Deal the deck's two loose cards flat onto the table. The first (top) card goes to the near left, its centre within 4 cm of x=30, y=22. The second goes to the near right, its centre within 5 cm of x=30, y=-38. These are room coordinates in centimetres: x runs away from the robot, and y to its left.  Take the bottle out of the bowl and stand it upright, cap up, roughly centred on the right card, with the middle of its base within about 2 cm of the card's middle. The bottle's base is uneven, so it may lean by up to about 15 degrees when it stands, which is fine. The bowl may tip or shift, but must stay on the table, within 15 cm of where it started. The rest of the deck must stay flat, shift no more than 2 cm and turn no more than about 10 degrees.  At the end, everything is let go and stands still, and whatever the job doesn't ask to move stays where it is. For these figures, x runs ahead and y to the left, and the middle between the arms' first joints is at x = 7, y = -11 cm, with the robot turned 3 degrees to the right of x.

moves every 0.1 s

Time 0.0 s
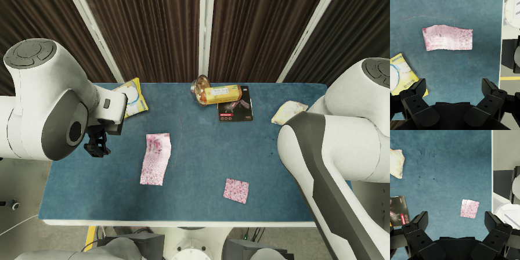C566 R566649300500600498491498400085e557562184 L441647309500600501493501400085e432562191

L506504498500500500481
L511507497500501500481
L522514494500502500484
L528517492500502500494
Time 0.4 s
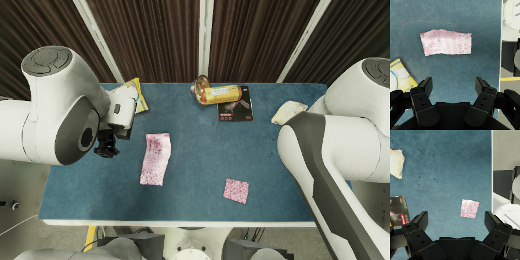C566 R566649300500600498491498400085e557562184 L447651308499600501491501400066e432562191

L525515493
L523514494500501500500
L525516494500502500500
L531520492500502500500
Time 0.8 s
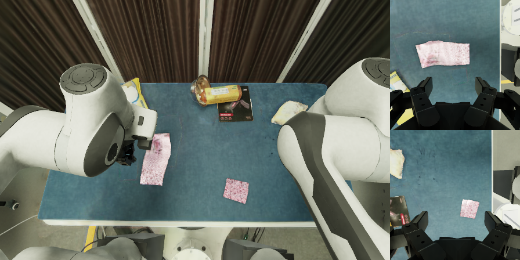C566 R566649300500600498491498400085e557562184 L456656305499600501488501401066e431562191

L520514495
L518512496500501499500
L523514495500502499500
L532520492500503500500
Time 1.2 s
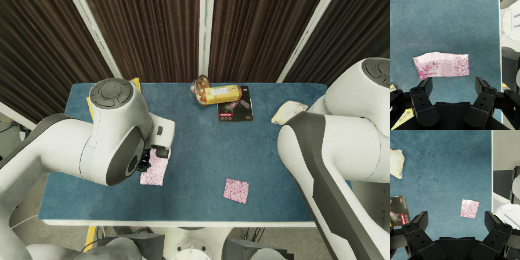C566 R566649300500600498491498400085e557562184 L467663302500600501485501401066e431561194

L520513495
L518512496500501500500
L523515494
L533521491500502500500
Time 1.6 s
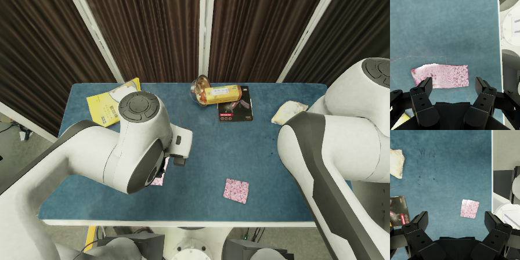C566 R566649300500600498491498400085e557562184 L477669299499600501483501402066e432559198

L521513495
L518511496500501500500
L523514495499502500500
L533521492499503500500
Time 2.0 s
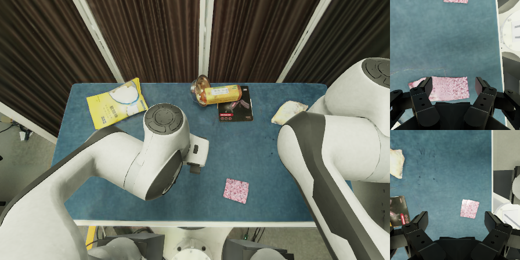C566 R566649300500600498491498400085e557562184 L487676296499600501479500402066e434557204

L521514496
L518511496
L523513494500501499500
L533520491500503500500
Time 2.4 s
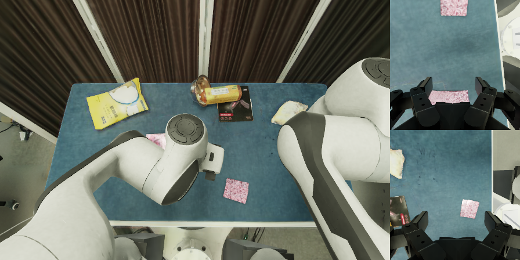C566 R566649300500600498491498400085e557562184 L496681293500600501477500403066e438555212

L521514495
L518512497500501500500
L523514495500502500500
L532521491
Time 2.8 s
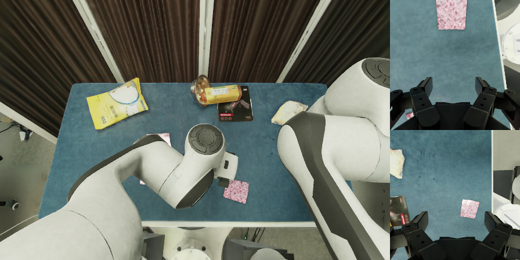C566 R566649300500600498491498400085e557562184 L506688291500600500474500403066e443554220

L522514495
L518511497500501500500
L522514495500502500500
L532521491500503500500
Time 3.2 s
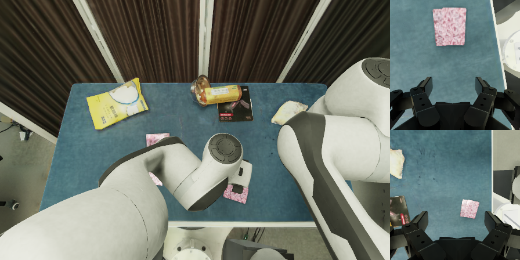C566 R566649300500600498491498400085e557562184 L516694288500600500472500404066e448555230

L520515496
L517513498
L521516496500501500500
L529523492
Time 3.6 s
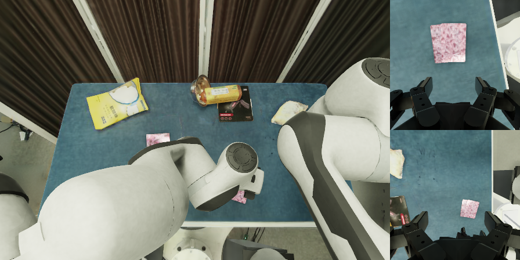C566 R566649300500600498491498400085e557562184 L525701285500600500470500405066e454557240

L519516496
L512512499
L512511498
L515515496
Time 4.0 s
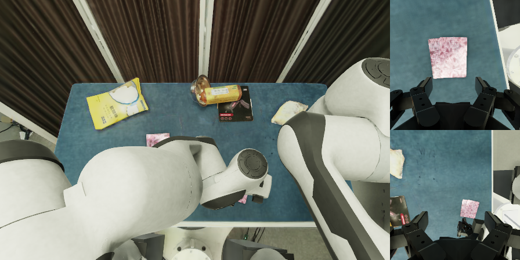C566 R566649300500600498491498400085e557562184 L531706284500600500470500405066e458560249

L511513499
L507508500
L507506498
L507506499
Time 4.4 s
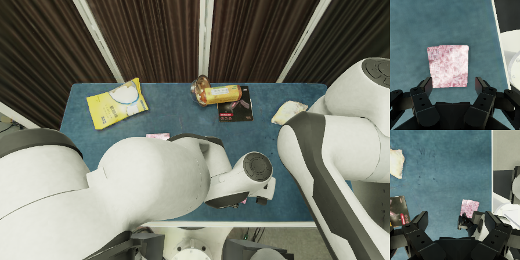C566 R566649300500600498491498400085e557562184 L534709283500600500470500405066e461563253

L505507500
L505507500
L505506499
L505505499
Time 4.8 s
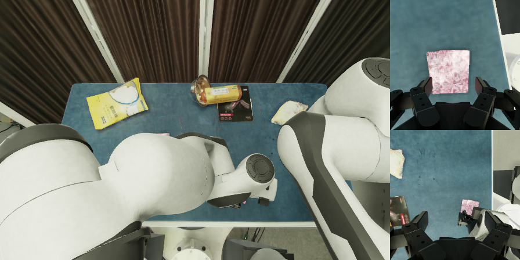C566 R566649300500600498491498400085e557562184 L536712282500600500470500405066e463564256

L502503500
L501502501
hold
hold
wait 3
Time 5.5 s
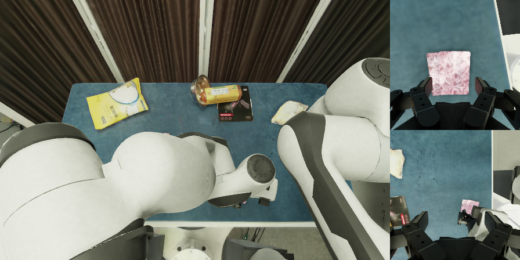C566 R566649300500600498491498400085e557562184 L537712283500600500470500405066e464565256

hold
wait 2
L500505499
L500510499501501500500
L501516499
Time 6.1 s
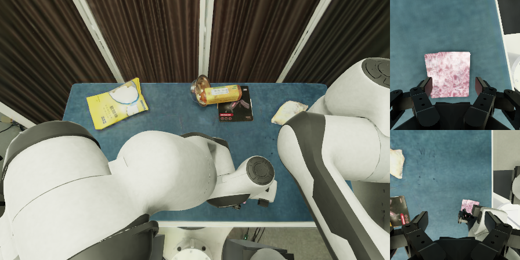C566 R566649300500600498491498400085e557562184 L537715282500600500469500405066e465566258

L501518500
L501514500
L501510501
L501503501
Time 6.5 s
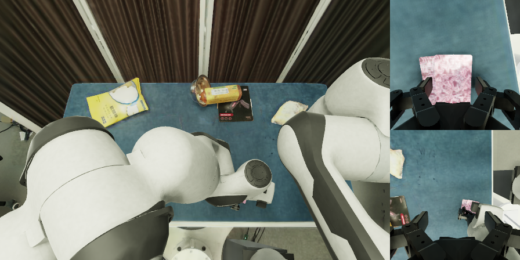C566 R566649300500600498491498400085e557562184 L537720282500600501469501405066e468569261

hold
hold
hold
L499500500500500500486
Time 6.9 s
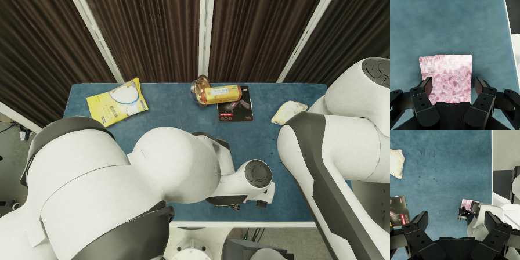C566 R566649300500600498491498400085e557562184 L537720282500600501469501405065e469569261

L499500500500500500486
L499501499499500500489
L498502497
L498503497
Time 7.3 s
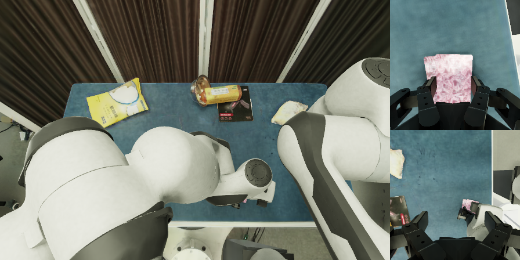C566 R566649300500600498491498400085e557562184 L537720283500600501469501405052e468569260

L498503497
L498503497
L498503497
L498503497
L498503497
L498503497
L498499497
L498495497
L498486497
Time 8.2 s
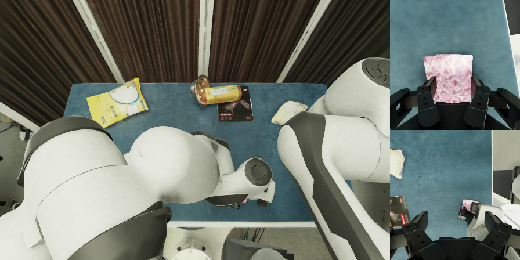C566 R566649300500600498491498400085e557562184 L537719282500600500469500405053e468569261

L499476499
L499481500
L499493499
L500502498
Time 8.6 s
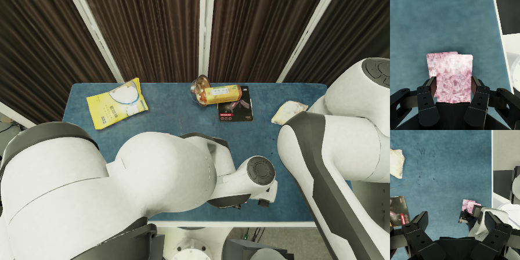C566 R566649300500600498491498400085e557562184 L537714282500600500469500405053e464565257

hold
L500498502
L500498501
hold
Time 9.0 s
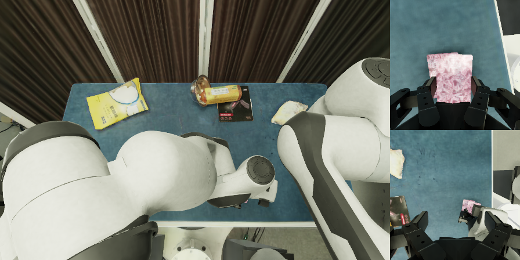C566 R566649300500600498491498400085e557562184 L537714282500600500469500405053e465566257

hold
hold
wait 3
L493499500
L485499500499499501500
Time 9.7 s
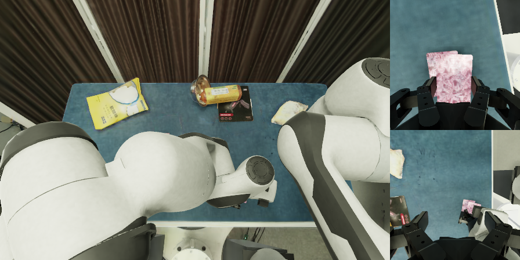C566 R566649300500600498491498400085e557562184 L535713282499600500470500405053e463565256

L473497500497498501500
L468496500496498500500
L469496499496498500500
L470496498496498499500
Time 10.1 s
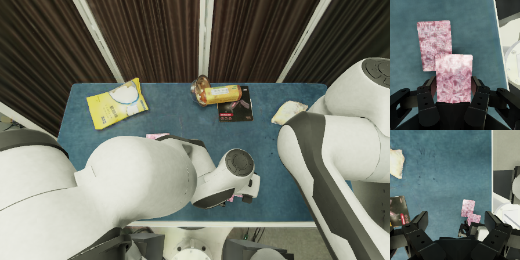C566 R566649300500600498491498400085e557562184 L522712282499600495473494404053e458561252

L470497498496498500500
L465496500496497500500
L477497500497498500500
L478497498497499499500
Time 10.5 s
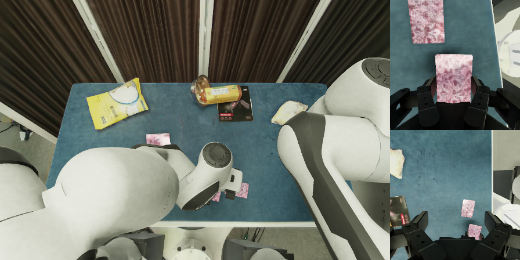C566 R566649300500600498491498400085e557562184 L510711282499599489476489404053e453558246

L473497498496498500500
L463496500496498500500
L476496501497499500500
L479496499497498500500
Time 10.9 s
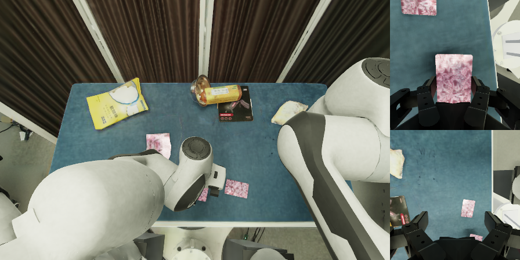C566 R566649300500600498491498400085e557562184 L498710282499599484479484404053e450556240

L473497499496498500500
L463496501496498500500
L475497501497498500500
R498504499500500500481 L478497500498498500500
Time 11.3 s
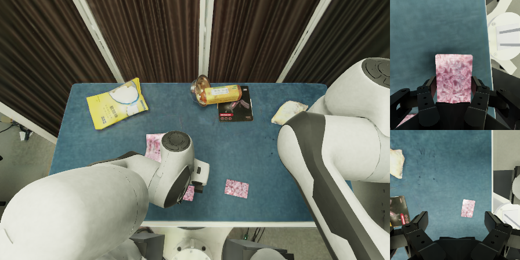C566 R566649300500600498491498400083e557562184 L486708282499598479482479404053e448555234

R496508498500501500481 L473498500497498500500
R494510498500501500485 L463497500497498500500
R496507499500500500494 L476498501
R492513498501501500500 L478499501499499500500
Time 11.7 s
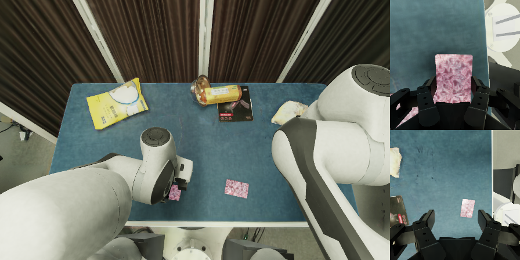C566 R564652300500600498490498400066e557562184 L474708281499597476485476404053e446555231

R488521496 L472500501499498501500
R485528495500502499500 L461500503499497501500
R490517497 L475499502
R490518498500502500500 L478500502
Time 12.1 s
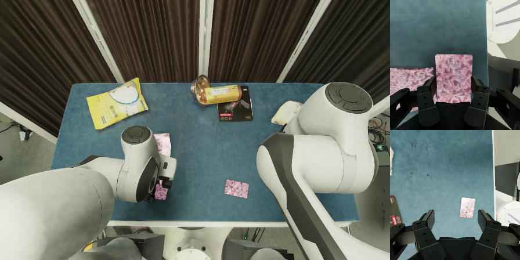C566 R560660298501600498488498401066e557561185 L463708282499597475488475404053e444554229

R486525496 L473500504500499500500
R482535494501502500500 L461501505500497500500
R487523497 L474500504
R489520497501502500500 L478501504500499501500
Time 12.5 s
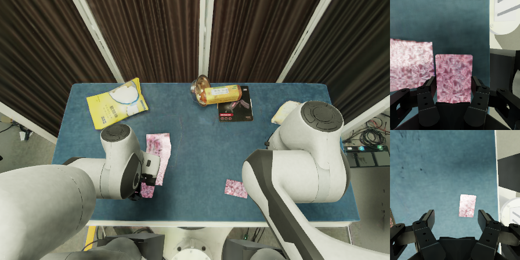C566 R554671296501600499486499401066e557560187 L451708283500597475491475404053e442554229

R486524496500503500500 L473501504500498501500
R481534494 L461501505
R487523497 L474501503500499500500
R489519498501502500500 L478501502500499501500
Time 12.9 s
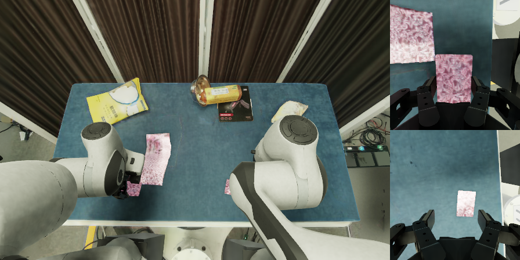C566 R548682294501600499483499401066e557558194 L438708284499597474494474404053e440554230

R486524497500503499500 L473502501500498501500
R481535494500502499500 L461503500
R487524498 L474503500501499500500
R490520499501502500500 L482504500
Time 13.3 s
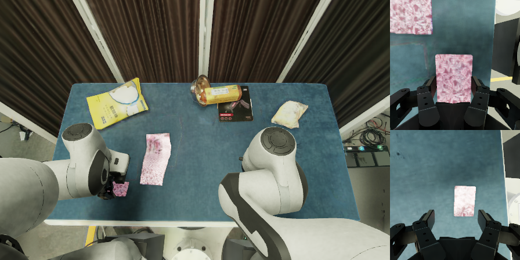C566 R542693292502600499480500402066e556555205 L426709284499597475496475403053e438554232

R487524497 L481505498500499501500
R482534495500502500500 L472507496
R488523498 L481506499
R491521499 L489508500
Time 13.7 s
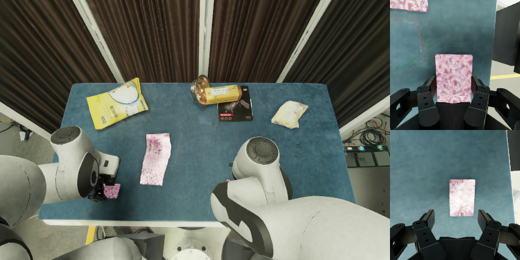C566 R537703291502600499478499402066e554554217 L418711283499597475498475403053e435554235

R490525496 L491512499500499500500
R490530494 L489513497
R494523497 L492510498
R497514499 L496507500
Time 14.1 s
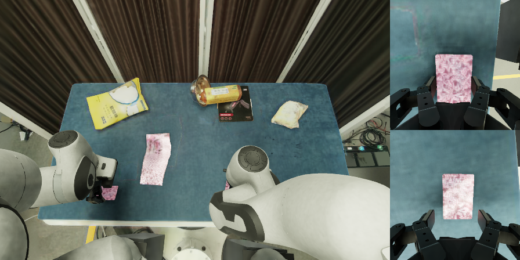C566 R534713289502600499478500402066e552555233 L415715281499597474499474403053e432555241

R497508499 L498504501501500500514
R499504499 L499503501501500500514
L500501501500500500511
hold
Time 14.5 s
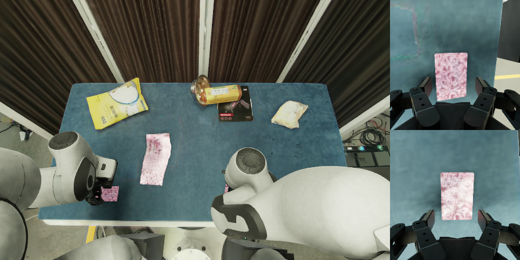C566 R533715288501600499478500402066e553556236 L415716281499597475499475403067e431555242

hold
hold
hold
hold
hold
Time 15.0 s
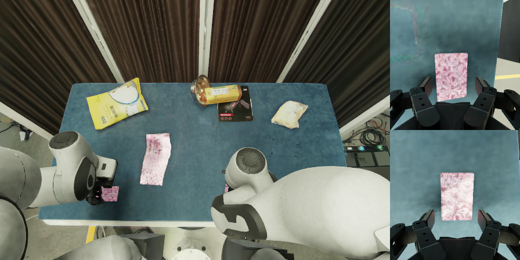C566 R533715288502600499478500402066e553556236 L415716281499597475499475403066e431555241

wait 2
L500493502
L500485504
L500472506
L501466507
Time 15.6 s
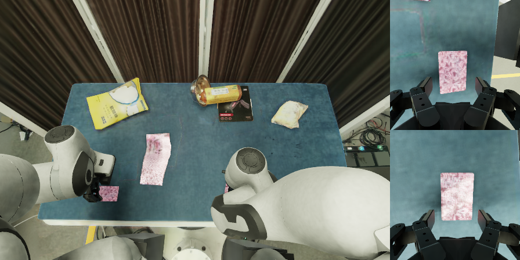C566 R533715288502600499478500402066e553556236 L415711283499597475499475403066e434554235

L501468506
L501473505
L501478504
L501480504
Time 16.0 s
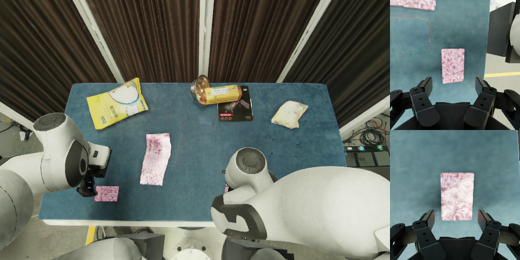C566 R533715288502600499478500402066e553556236 L415698286499597475499475403066e440554222

L501484503
L501488502
L501490502
L501491501
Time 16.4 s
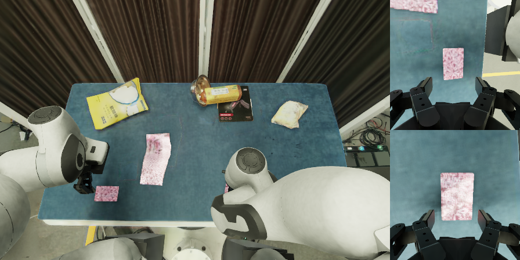C566 R533715288502600499478500402066e553556236 L415694288499597475499475403066e441554218

L501492501
L501492501
L502492501
L501492501
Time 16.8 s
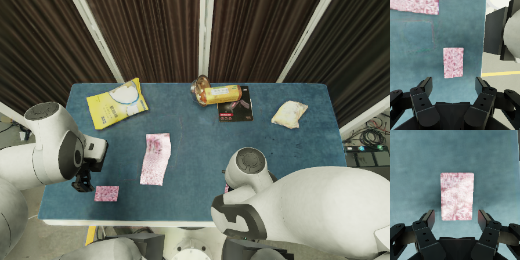C566 R533715288502600499478500402066e553556236 L415690289499597475499475403066e442555216

L501496500
L501498499
hold
hold
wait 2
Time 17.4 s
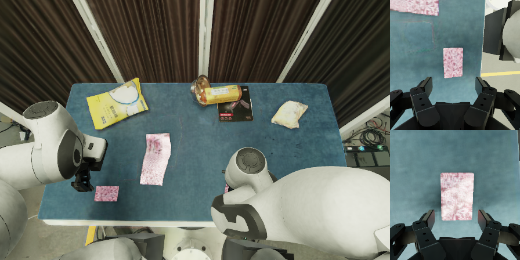C566 R533715288502600499478500402066e553556236 L415690289499597475499475403066e442555215

hold
hold
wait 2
R500503500
R500505500
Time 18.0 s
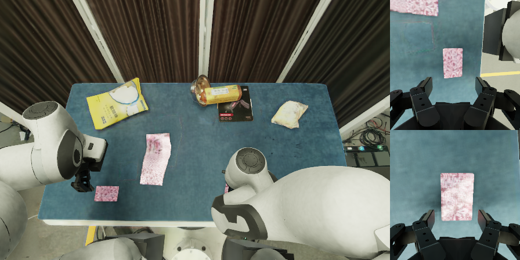C566 R533715288502600499478500402066e553556237 L415689288499597475499475403066e442555214

R500508500500501500500
R499508500
R500505500
R499505500
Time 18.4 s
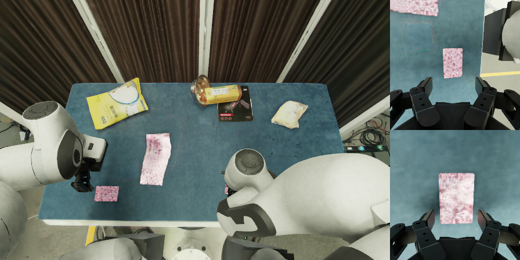C566 R533717288502600499477500403066e554557241 L415689288499597475499475403066e442555214

R499506500
R499507500
R499506501
R499503501
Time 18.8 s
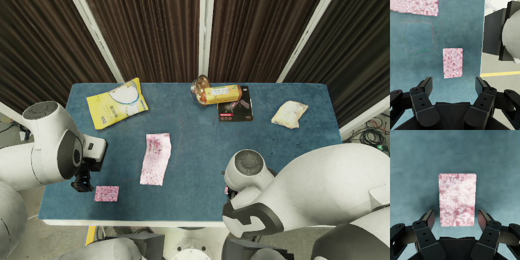C566 R533719288502600499477500403066e555558245 L415689288499597475499475403066e442555214

R499503499
R499503499
R499503500
R499503500
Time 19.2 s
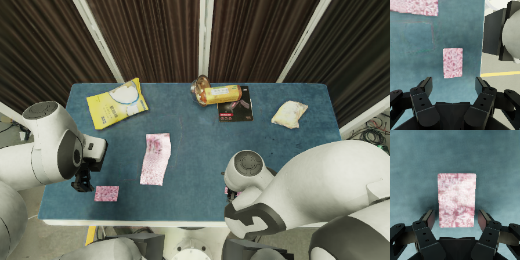C566 R533720288502600499477500403066e555559246 L415689288499597475499475403066e442555214

R499503500
R499503500
R499503500
R499503500
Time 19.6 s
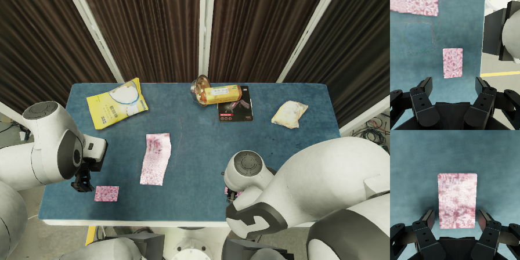C566 R533721288502600499477500403066e555559248 L415689288499597475499475403066e442555214

R499503499
R500500500
hold
hold
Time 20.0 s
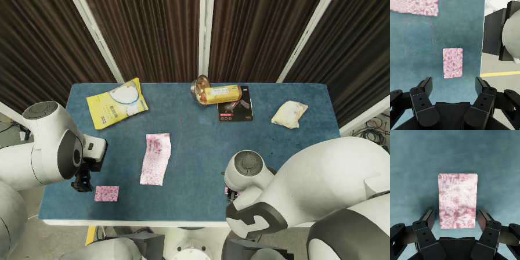C566 R534721288502600499477500403066e555559248 L415689288499597475499475403066e442555214

hold
hold
R500499499
R500497499
R500497500500500500494
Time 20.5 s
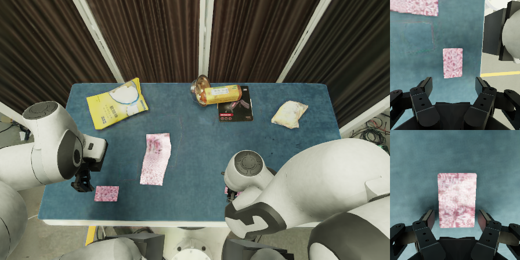C566 R533720288502600499477500403065e555559247 L415689288499597475499475403066e442555214

R500498500500500500494
hold
hold
hold
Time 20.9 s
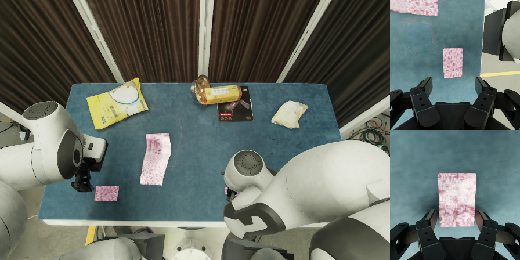C566 R533720288502600499477500403060e555559246 L415689288499597475499475403066e442555214

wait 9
R500501500
hold
hold
hold
R500500501501500499492
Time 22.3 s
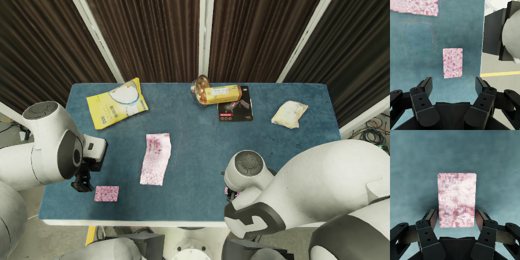C566 R533720288502600499477500403059e555559246 L415689288499597475499475403066e442555214

R501500500501500499492
R500500500500500500495
R501500500
hold
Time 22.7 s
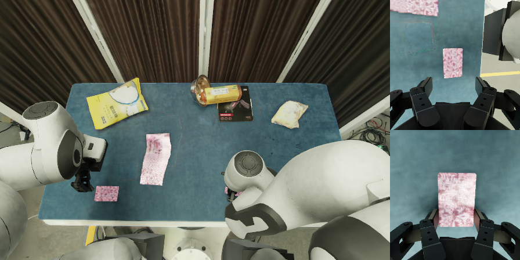C566 R533720288502600500477500403053e555559246 L415689288499597475499475403066e442555214

hold
hold
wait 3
R500495500
R500492500
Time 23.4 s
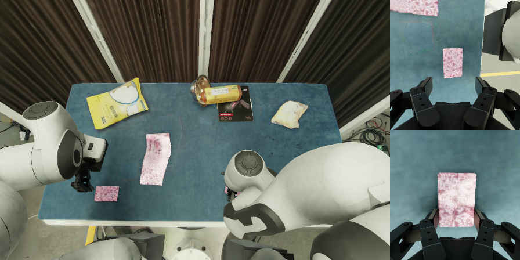C566 R533720288502600499477500403053e555559245 L415689288499597475499475403066e442555214

R500483500
R500478499
R499484499
R499494498
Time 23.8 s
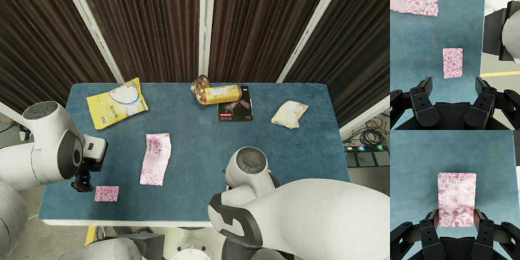C566 R533712288502600500477500403053e551555230 L415689288499597475499475403066e442555214

R500504499
R501503501
hold
hold
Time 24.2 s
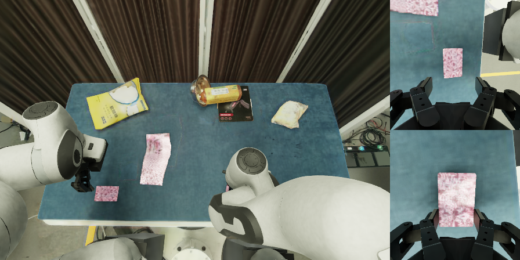C566 R534713288502600499477500403052e552555232 L415689288499597475499475403066e442555214

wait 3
R504499499498499500500
R509497498497498500500
R520493496493495501500
R527490494491493501500
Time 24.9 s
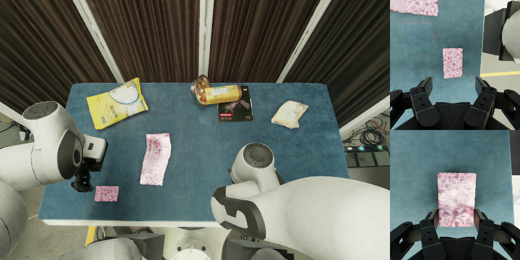C566 R538712287502600495481495402052e553555230 L415689288499597475499475403066e442555214

R532493494491492501500
R533497494493492501500
R527500494495494501500
R521504496497495501500
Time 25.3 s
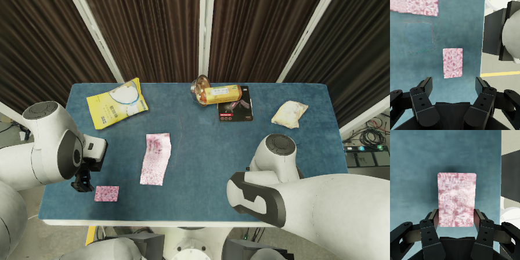C566 R552710284502599483493484402052e556555228 L415689288499597475499475403066e442555214

R516507497499495501500
R516510496499496501500
R513507497
R508506498500498500500
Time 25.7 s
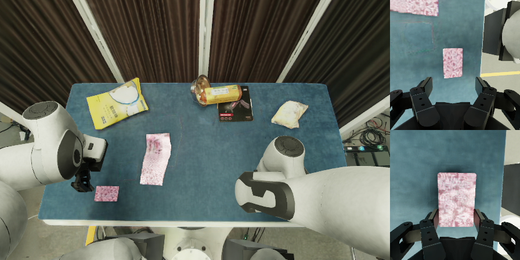C566 R558714283502598482497482402052e558555233 L415689288499597475499475403066e442555214

R505506499
R505508498
R505507499
R504505499
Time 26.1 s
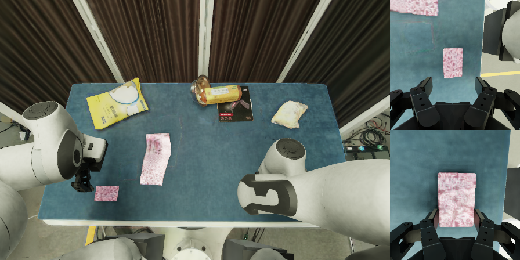C566 R559716283502598482498482402052e559556236 L415689288499597475499475403066e442555214

R504505499
R503506499
R502504499500500500514
R500501500500500500514
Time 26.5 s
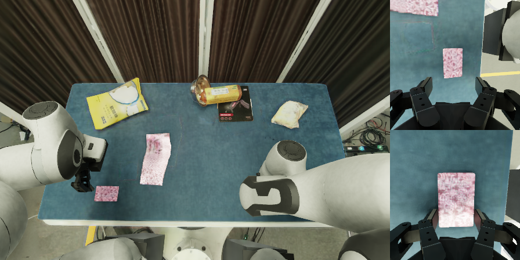C566 R560718282502598482498482402055e560556239 L415689288499597475499475403066e442555214

R500499500500499500511
hold
hold
hold
hold
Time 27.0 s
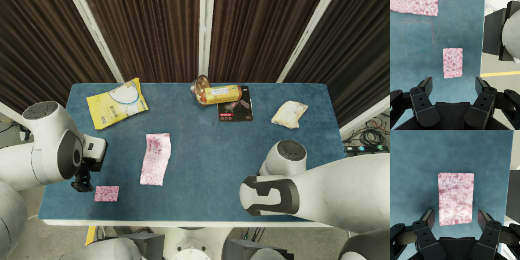C566 R561718282502598482499482402066e560556239 L415689288499597475499475403066e442555214

hold
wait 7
R499494503
R498489505
R494481516501499498519
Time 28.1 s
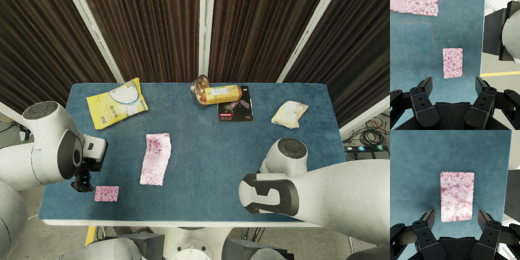C566 R560715284502599483500483401068e559556235 L415689288499597475499475403066e442555214

R490478525502499497519
R488481531502499496515
R488487530501498496507
R489490530501498496500
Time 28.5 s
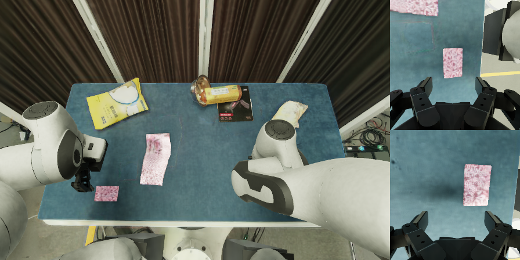C566 R555707296508599486501486401085e557555232 L415689288499597475499475403066e442555214

R493495519
R493494519501499498500
R491493524502498497500
R487490534502498496500
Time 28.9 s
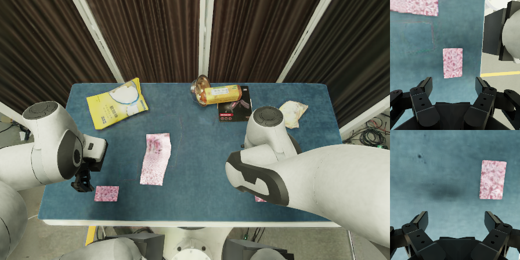C566 R551704306511599489504489401085e557556235 L415689288499597475499475403066e442555214

R492495522500499497500
R494496521501499497500
R491493525502499496500
R487489534502498496500
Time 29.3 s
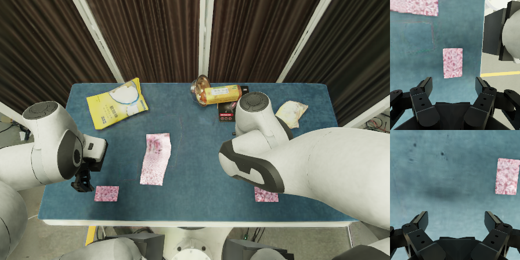C566 R546700316516598492505491401085e556557239 L415689288499597475499475403066e442555214

R492494522
R494496521501499497500
R492494525502499496500
R486489534503499496500
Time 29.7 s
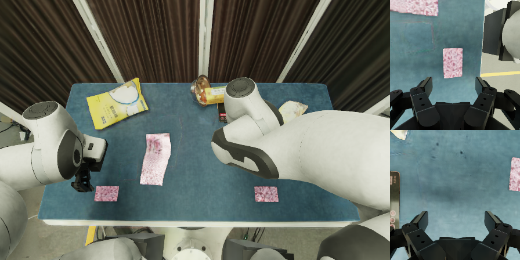C566 R542697327520598494507493401085e556558245 L415689288499597475499475403066e442555214

R493494522
R495497521501499497500
R492497526501498496500
R486494537502498496500
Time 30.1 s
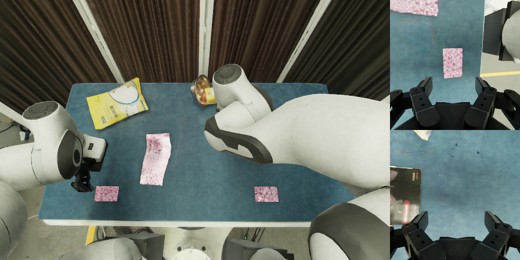C566 R538694337524597497510495401085e556561250 L415689288499597475499475403066e442555214

R492498523
R495501521501500498500
R492501526501499497500
R486500537502498496500
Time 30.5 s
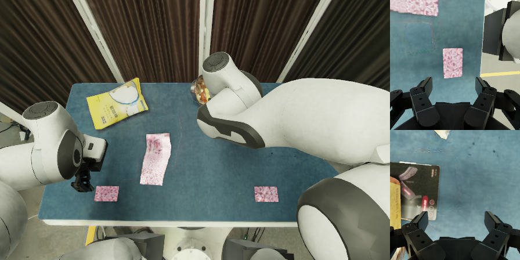C566 R533693347527596499511496401085e555564258 L415689288499597475499475403066e442555214

R492502524
R495503522501500498500
R494502527501499497500
R487502537501499497500
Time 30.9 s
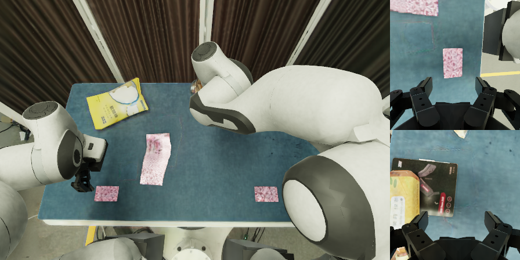C566 R529693358530595501513497401085e553569265 L415689288499597475499475403066e442555214

R492503524
R495502523501500498500
R493501528502499497500
R487503535502498496500
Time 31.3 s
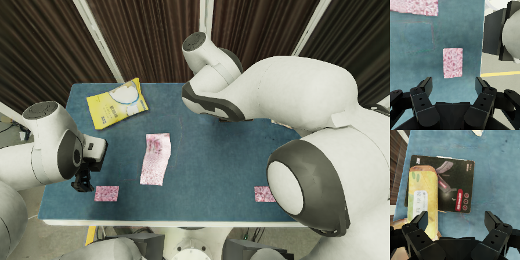C566 R524694369533594503515498401085e550575273 L415689288499597475499475403066e442555214

R492504524501499497500
R497502519
R497501519501500498500
R495502520
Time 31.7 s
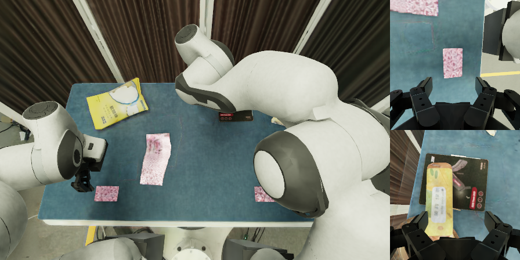C566 R521694377535594504515499401085e548581278 L415689288499597475499475403066e442555214

R495504516
R499502513501500499500
R500501511
R499502509501499498500
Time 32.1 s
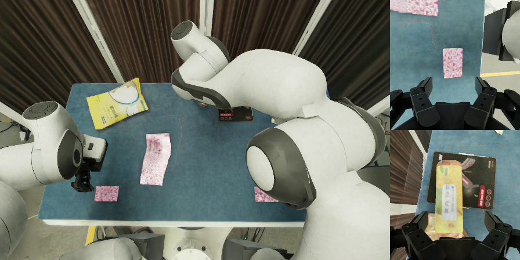C566 R520695381535593505516500401085e546584281 L415689288499597475499475403066e442555214

R499502508
R500502509
R500502509
R500502508
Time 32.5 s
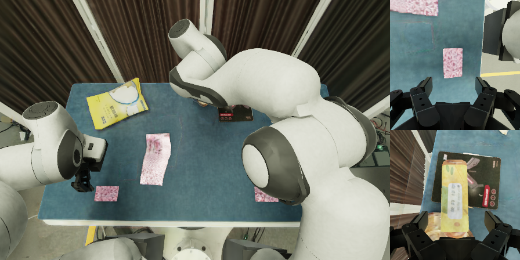C566 R518695384536593506516500401085e545587282 L415689288499597475499475403066e442555214

R501502504
R502501502
R502502501
R502502501
R502502501
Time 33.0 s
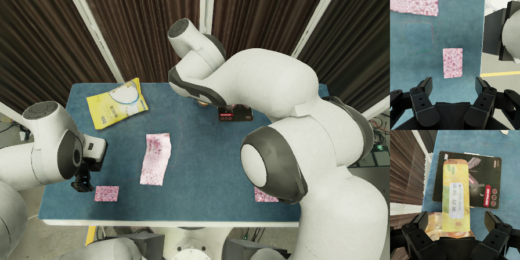C566 R518695384537593506516500401085e545588283 L415689288499597475499475403066e442555214

R502501502
hold
hold
hold
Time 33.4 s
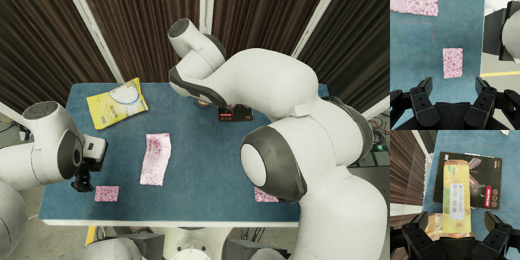C566 R518695385537593506516500401085e545588283 L415689288499597475499475403066e442555214

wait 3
R502504500
R503507500
R507516501
R510521501
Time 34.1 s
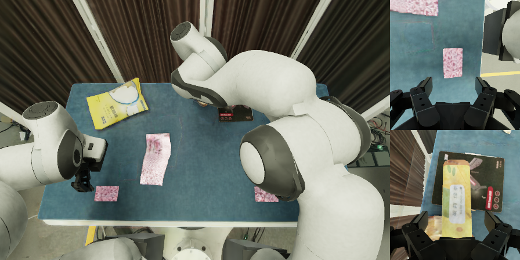C566 R520699385537593506516500401085e545589284 L415689288499597475499475403066e442555214

R513526502501500499500
R514527502
R511525501
R511523501
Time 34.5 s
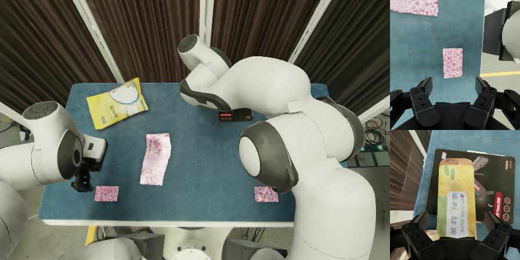C566 R525710386538592506516500401085e546593287 L415689288499597475499475403066e442555214

R508515502
R505509501
R501503500
hold
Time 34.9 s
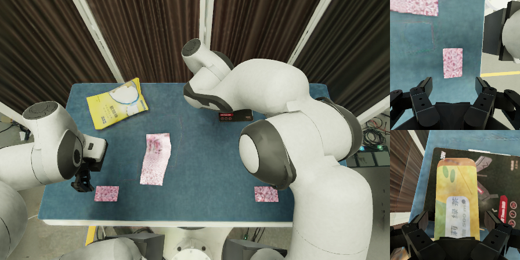C566 R528714386538592507516500401085e546595288 L415689288499597475499475403066e442555214

R500500500500500500460
R500500500500500500460
R500500500500500500460
R500500500500500500460
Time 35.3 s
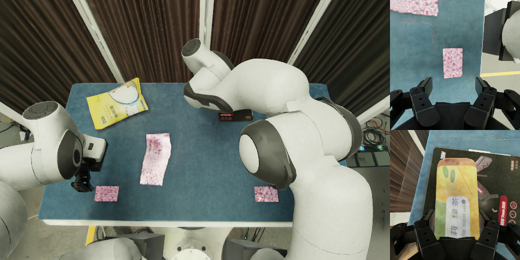C566 R528714386538592507517500401059e546595288 L415689288499597475499475403066e442555214

R500500500500500500467
R500500500500500500476
R500501500500500500480
R500501500500500501481
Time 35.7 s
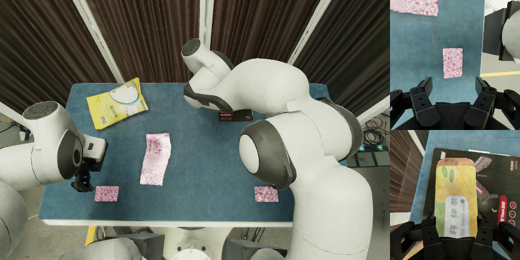C566 R528714386538592507517500401049e546595288 L415689288499597475499475403066e442555214

R500501500500500501481
R500501500500500500482
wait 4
R501497500
R503493500
R507483501
R511473502
R512467502
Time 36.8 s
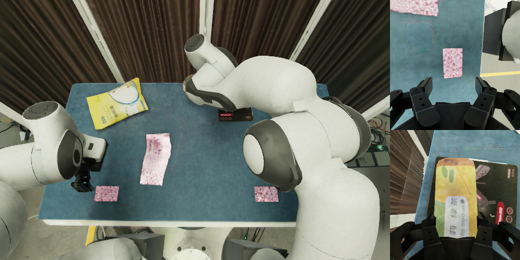C566 R531708387538592507517501401048e548592287 L415689288499597475499475403066e442555214

R511469500
R507479499
R505484500
R501491500
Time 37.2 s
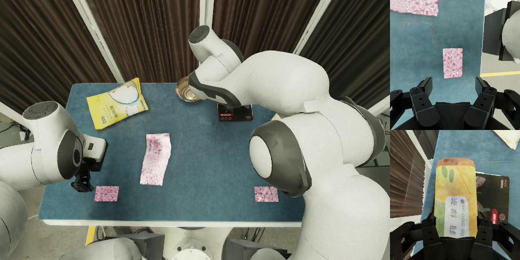C566 R534702387538592507517500401049e549588284 L415689288499597475499475403066e442555214

R500494499
R500494499
R500494500
R500493500
R500493500
R500495500
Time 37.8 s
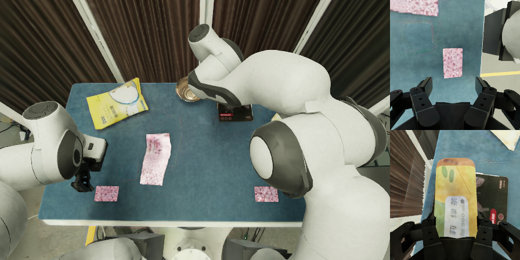C566 R534700387538592507517500401049e549588284 L415689288499597475499475403066e442555214

hold
hold
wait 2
R502499495500500503490
R503498490499500505490
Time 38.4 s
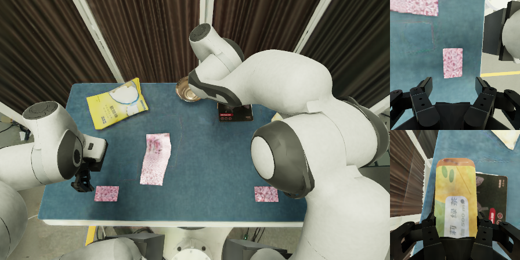C566 R534700386536593506516500401049e551586283 L415689288499597475499475403066e442555214

R508494478499500510490
R510491470500500514490
R512490464500500516490
R512492464499500516490
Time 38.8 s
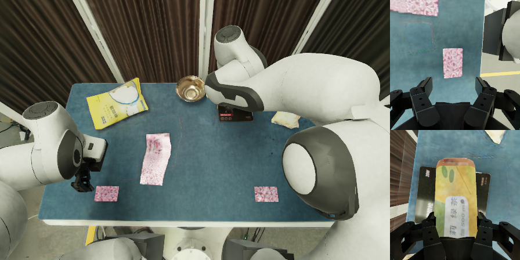C566 R538697374517598505516502401049e559576274 L415689288499597475499475403066e442555214

R506495474499500512490
R506494475500500512490
R507492471500501514490
R509492472500501513490
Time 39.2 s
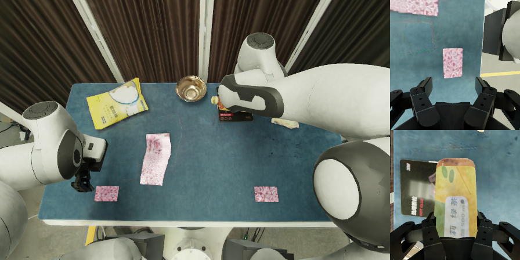C566 R541695365500600503515503401049e564569266 L415689288499597475499475403066e442555214

R510492472500500512490
R504492472500500515490
R506492474500501513490
R511491473500501512490
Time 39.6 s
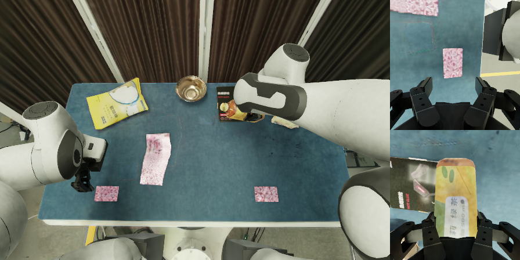C566 R545691352480598502513505401049e567562254 L415689288499597475499475403066e442555214

R507491472500501514490
R507493474500501513490
R511492474500501512490
R506492472499500514490
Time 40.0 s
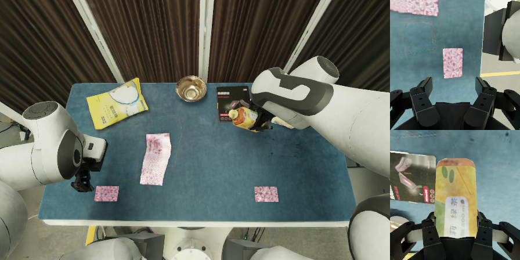C566 R548688341461592501512506401049e566559246 L415689288499597475499475403066e442555214

R507493474500500512490
R511496474500501512490
R508499471499501514490
R509500473499501512490
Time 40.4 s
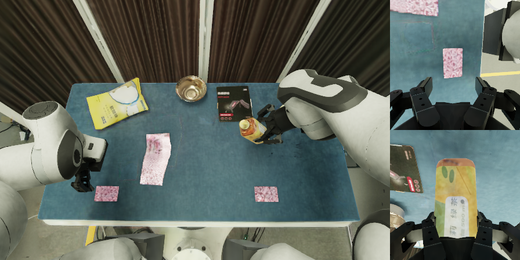C566 R552687329444583500510507401049e566557241 L415689288499597475499475403066e442555214

R512501474500502511490
R508501472500501514490
R509502472499501513490
R512503474499501512490
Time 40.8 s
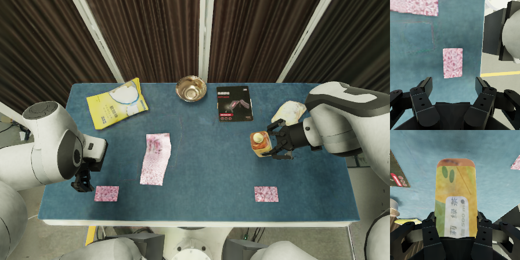C566 R556688318432573501508508401048e568557239 L415689288499597475499475403066e442555214

R508502474499501513490
R507503474499501512490
R512504472500501512490
R509502471499500514490
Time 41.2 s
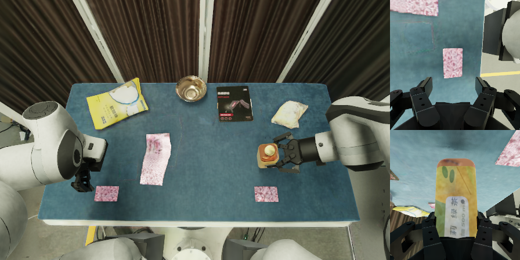C566 R560689307418558500506509401048e575558241 L415689288499597475499475403066e442555214

R509503473498501513490
R512504473499501512490
R509502471499500514490
R508502473498500513490
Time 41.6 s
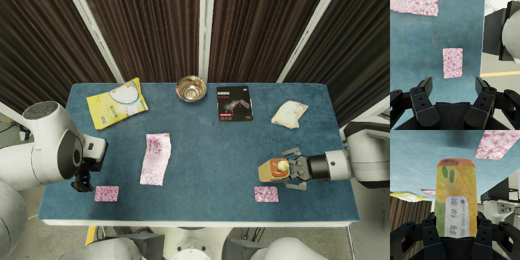C566 R564690295409541501503508400048e585562243 L415689288499597475499475403066e442555214

R511505476499501511490
R508504480499500509490
R505503480499500509490
R505503485499500506490
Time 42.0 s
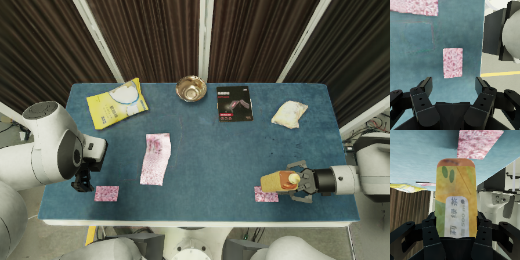C566 R567692287405530501502508400048e594566244 L415689288499597475499475403066e442555214

R503504490499500504490
R502504492
R502505492499500503490
R502505492499501503490
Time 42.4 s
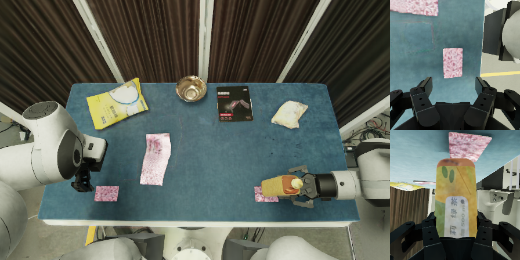C566 R568694284403526501501508400048e598568245 L415689288499597475499475403066e442555214

R502504493499500503490
R501502494
R500502496
R500504496
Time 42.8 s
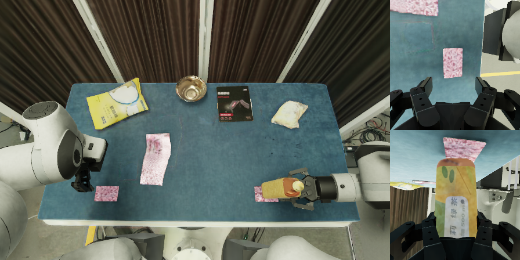C566 R569695282403525501501508400048e600570246 L415689288499597475499475403066e442555214

R500504496
R500502497
hold
R499499498
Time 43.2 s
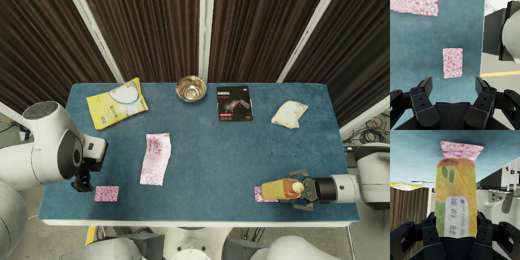C566 R569697282403524500501507400048e601570246 L415689288499597475499475403066e442555214

hold
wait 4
R500503499
R499505499
R498508499500501500490
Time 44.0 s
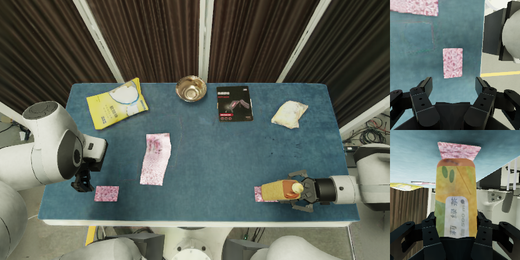C566 R569697281403524500501507400048e601571246 L415689288499597475499475403066e442555214

R498508499
R499507500
R500505501
R500505502
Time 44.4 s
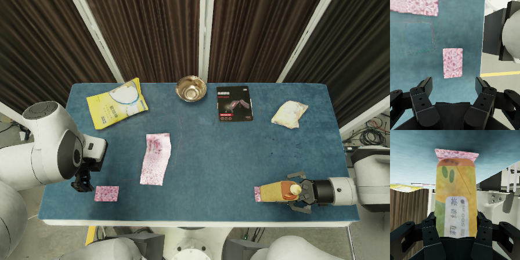C566 R568700280403524501501506400048e603572247 L415689288499597475499475403066e442555214

R500505502
R500505501
R500505501
R500506501
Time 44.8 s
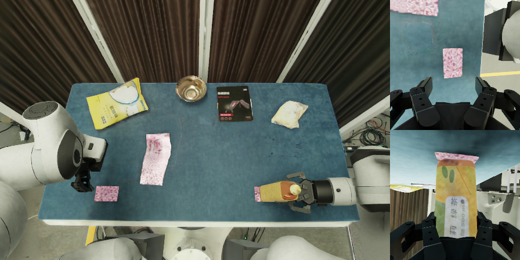C566 R568700280403524501500507400048e604573248 L415689288499597475499475403066e442555214

R500507501
R500508501
R500509501
R500500500500500500490
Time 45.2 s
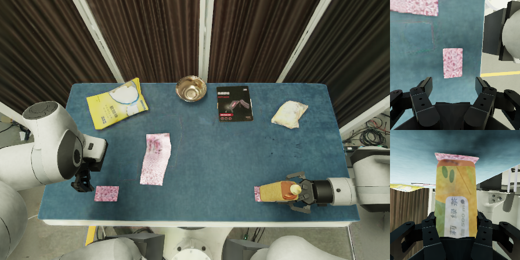C566 R568700280403523501500506400048e604573248 L415689288499597475499475403066e442555214

hold
hold
hold
R500501500500500500537
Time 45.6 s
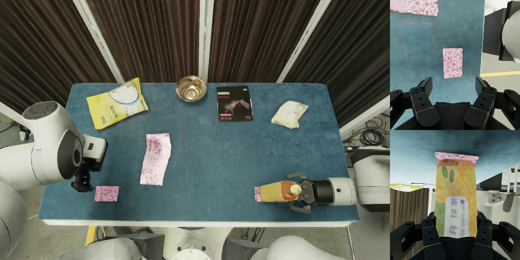C566 R568700280403523501500507400049e604573248 L415689288499597475499475403066e442555214

R500501500500500500537
R500501500500500500536
R501502500500500500528
R501502500500500500519
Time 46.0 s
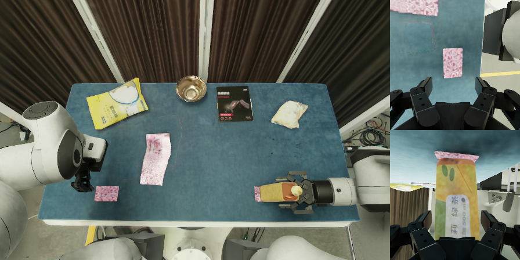C566 R568700280403523501500506400079e604573248 L415689288499597475499475403066e442555214

R500502500500500500510
hold
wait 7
R504499500
R508498500
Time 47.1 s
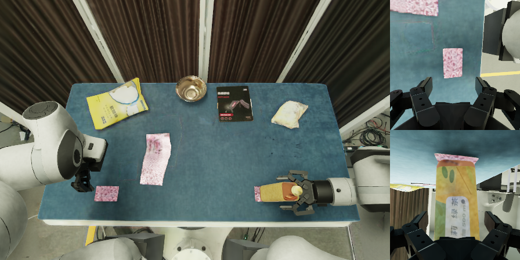C566 R569701280403523501500507400085e605573248 L415689288499597475499475403066e442555214

R519495500
R527492500
R533488500
R530487499
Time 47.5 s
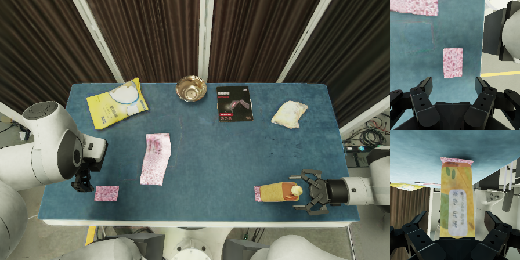C566 R580697280403523501500507400085e606574246 L415689288499597475499475403066e442555214

R521490499
R522487499
R527483499
R526483500
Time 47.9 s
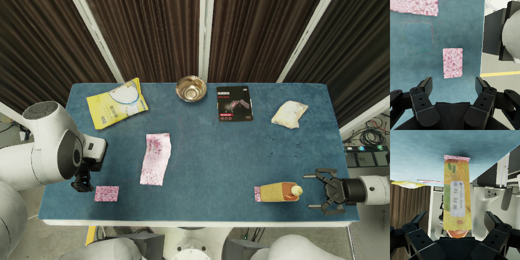C566 R590692280403523501500507400085e607573244 L415689288499597475499475403066e442555214

R516488499
R503496499
hold
hold
hold
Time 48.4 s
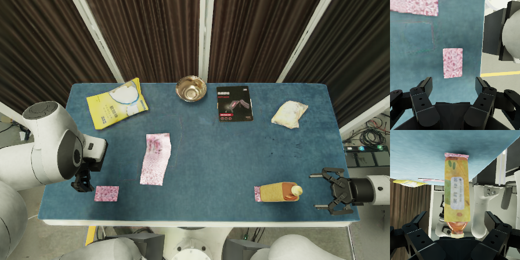C566 R593690280403523501500507400085e607573243 L415689288499597475499475403066e442555214

hold
hold
hold
hold
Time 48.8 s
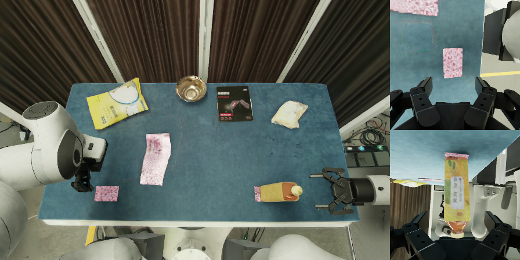C566 R593690280403523501500507400085e607573243 L415689288499597475499475403066e442555214

hold
hold
hold
hold
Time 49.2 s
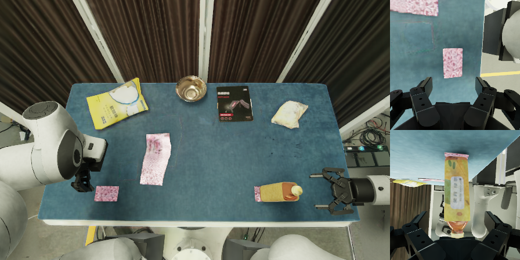C566 R593690280403523501500507400085e607573243 L415689288499597475499475403066e442555214

hold
hold
hold
hold
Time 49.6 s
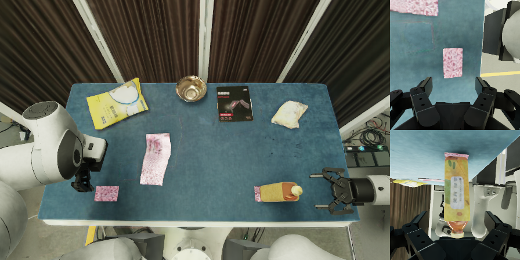C566 R593690280403523501500507400085e607573243 L415689288499597475499475403066e442555214

done
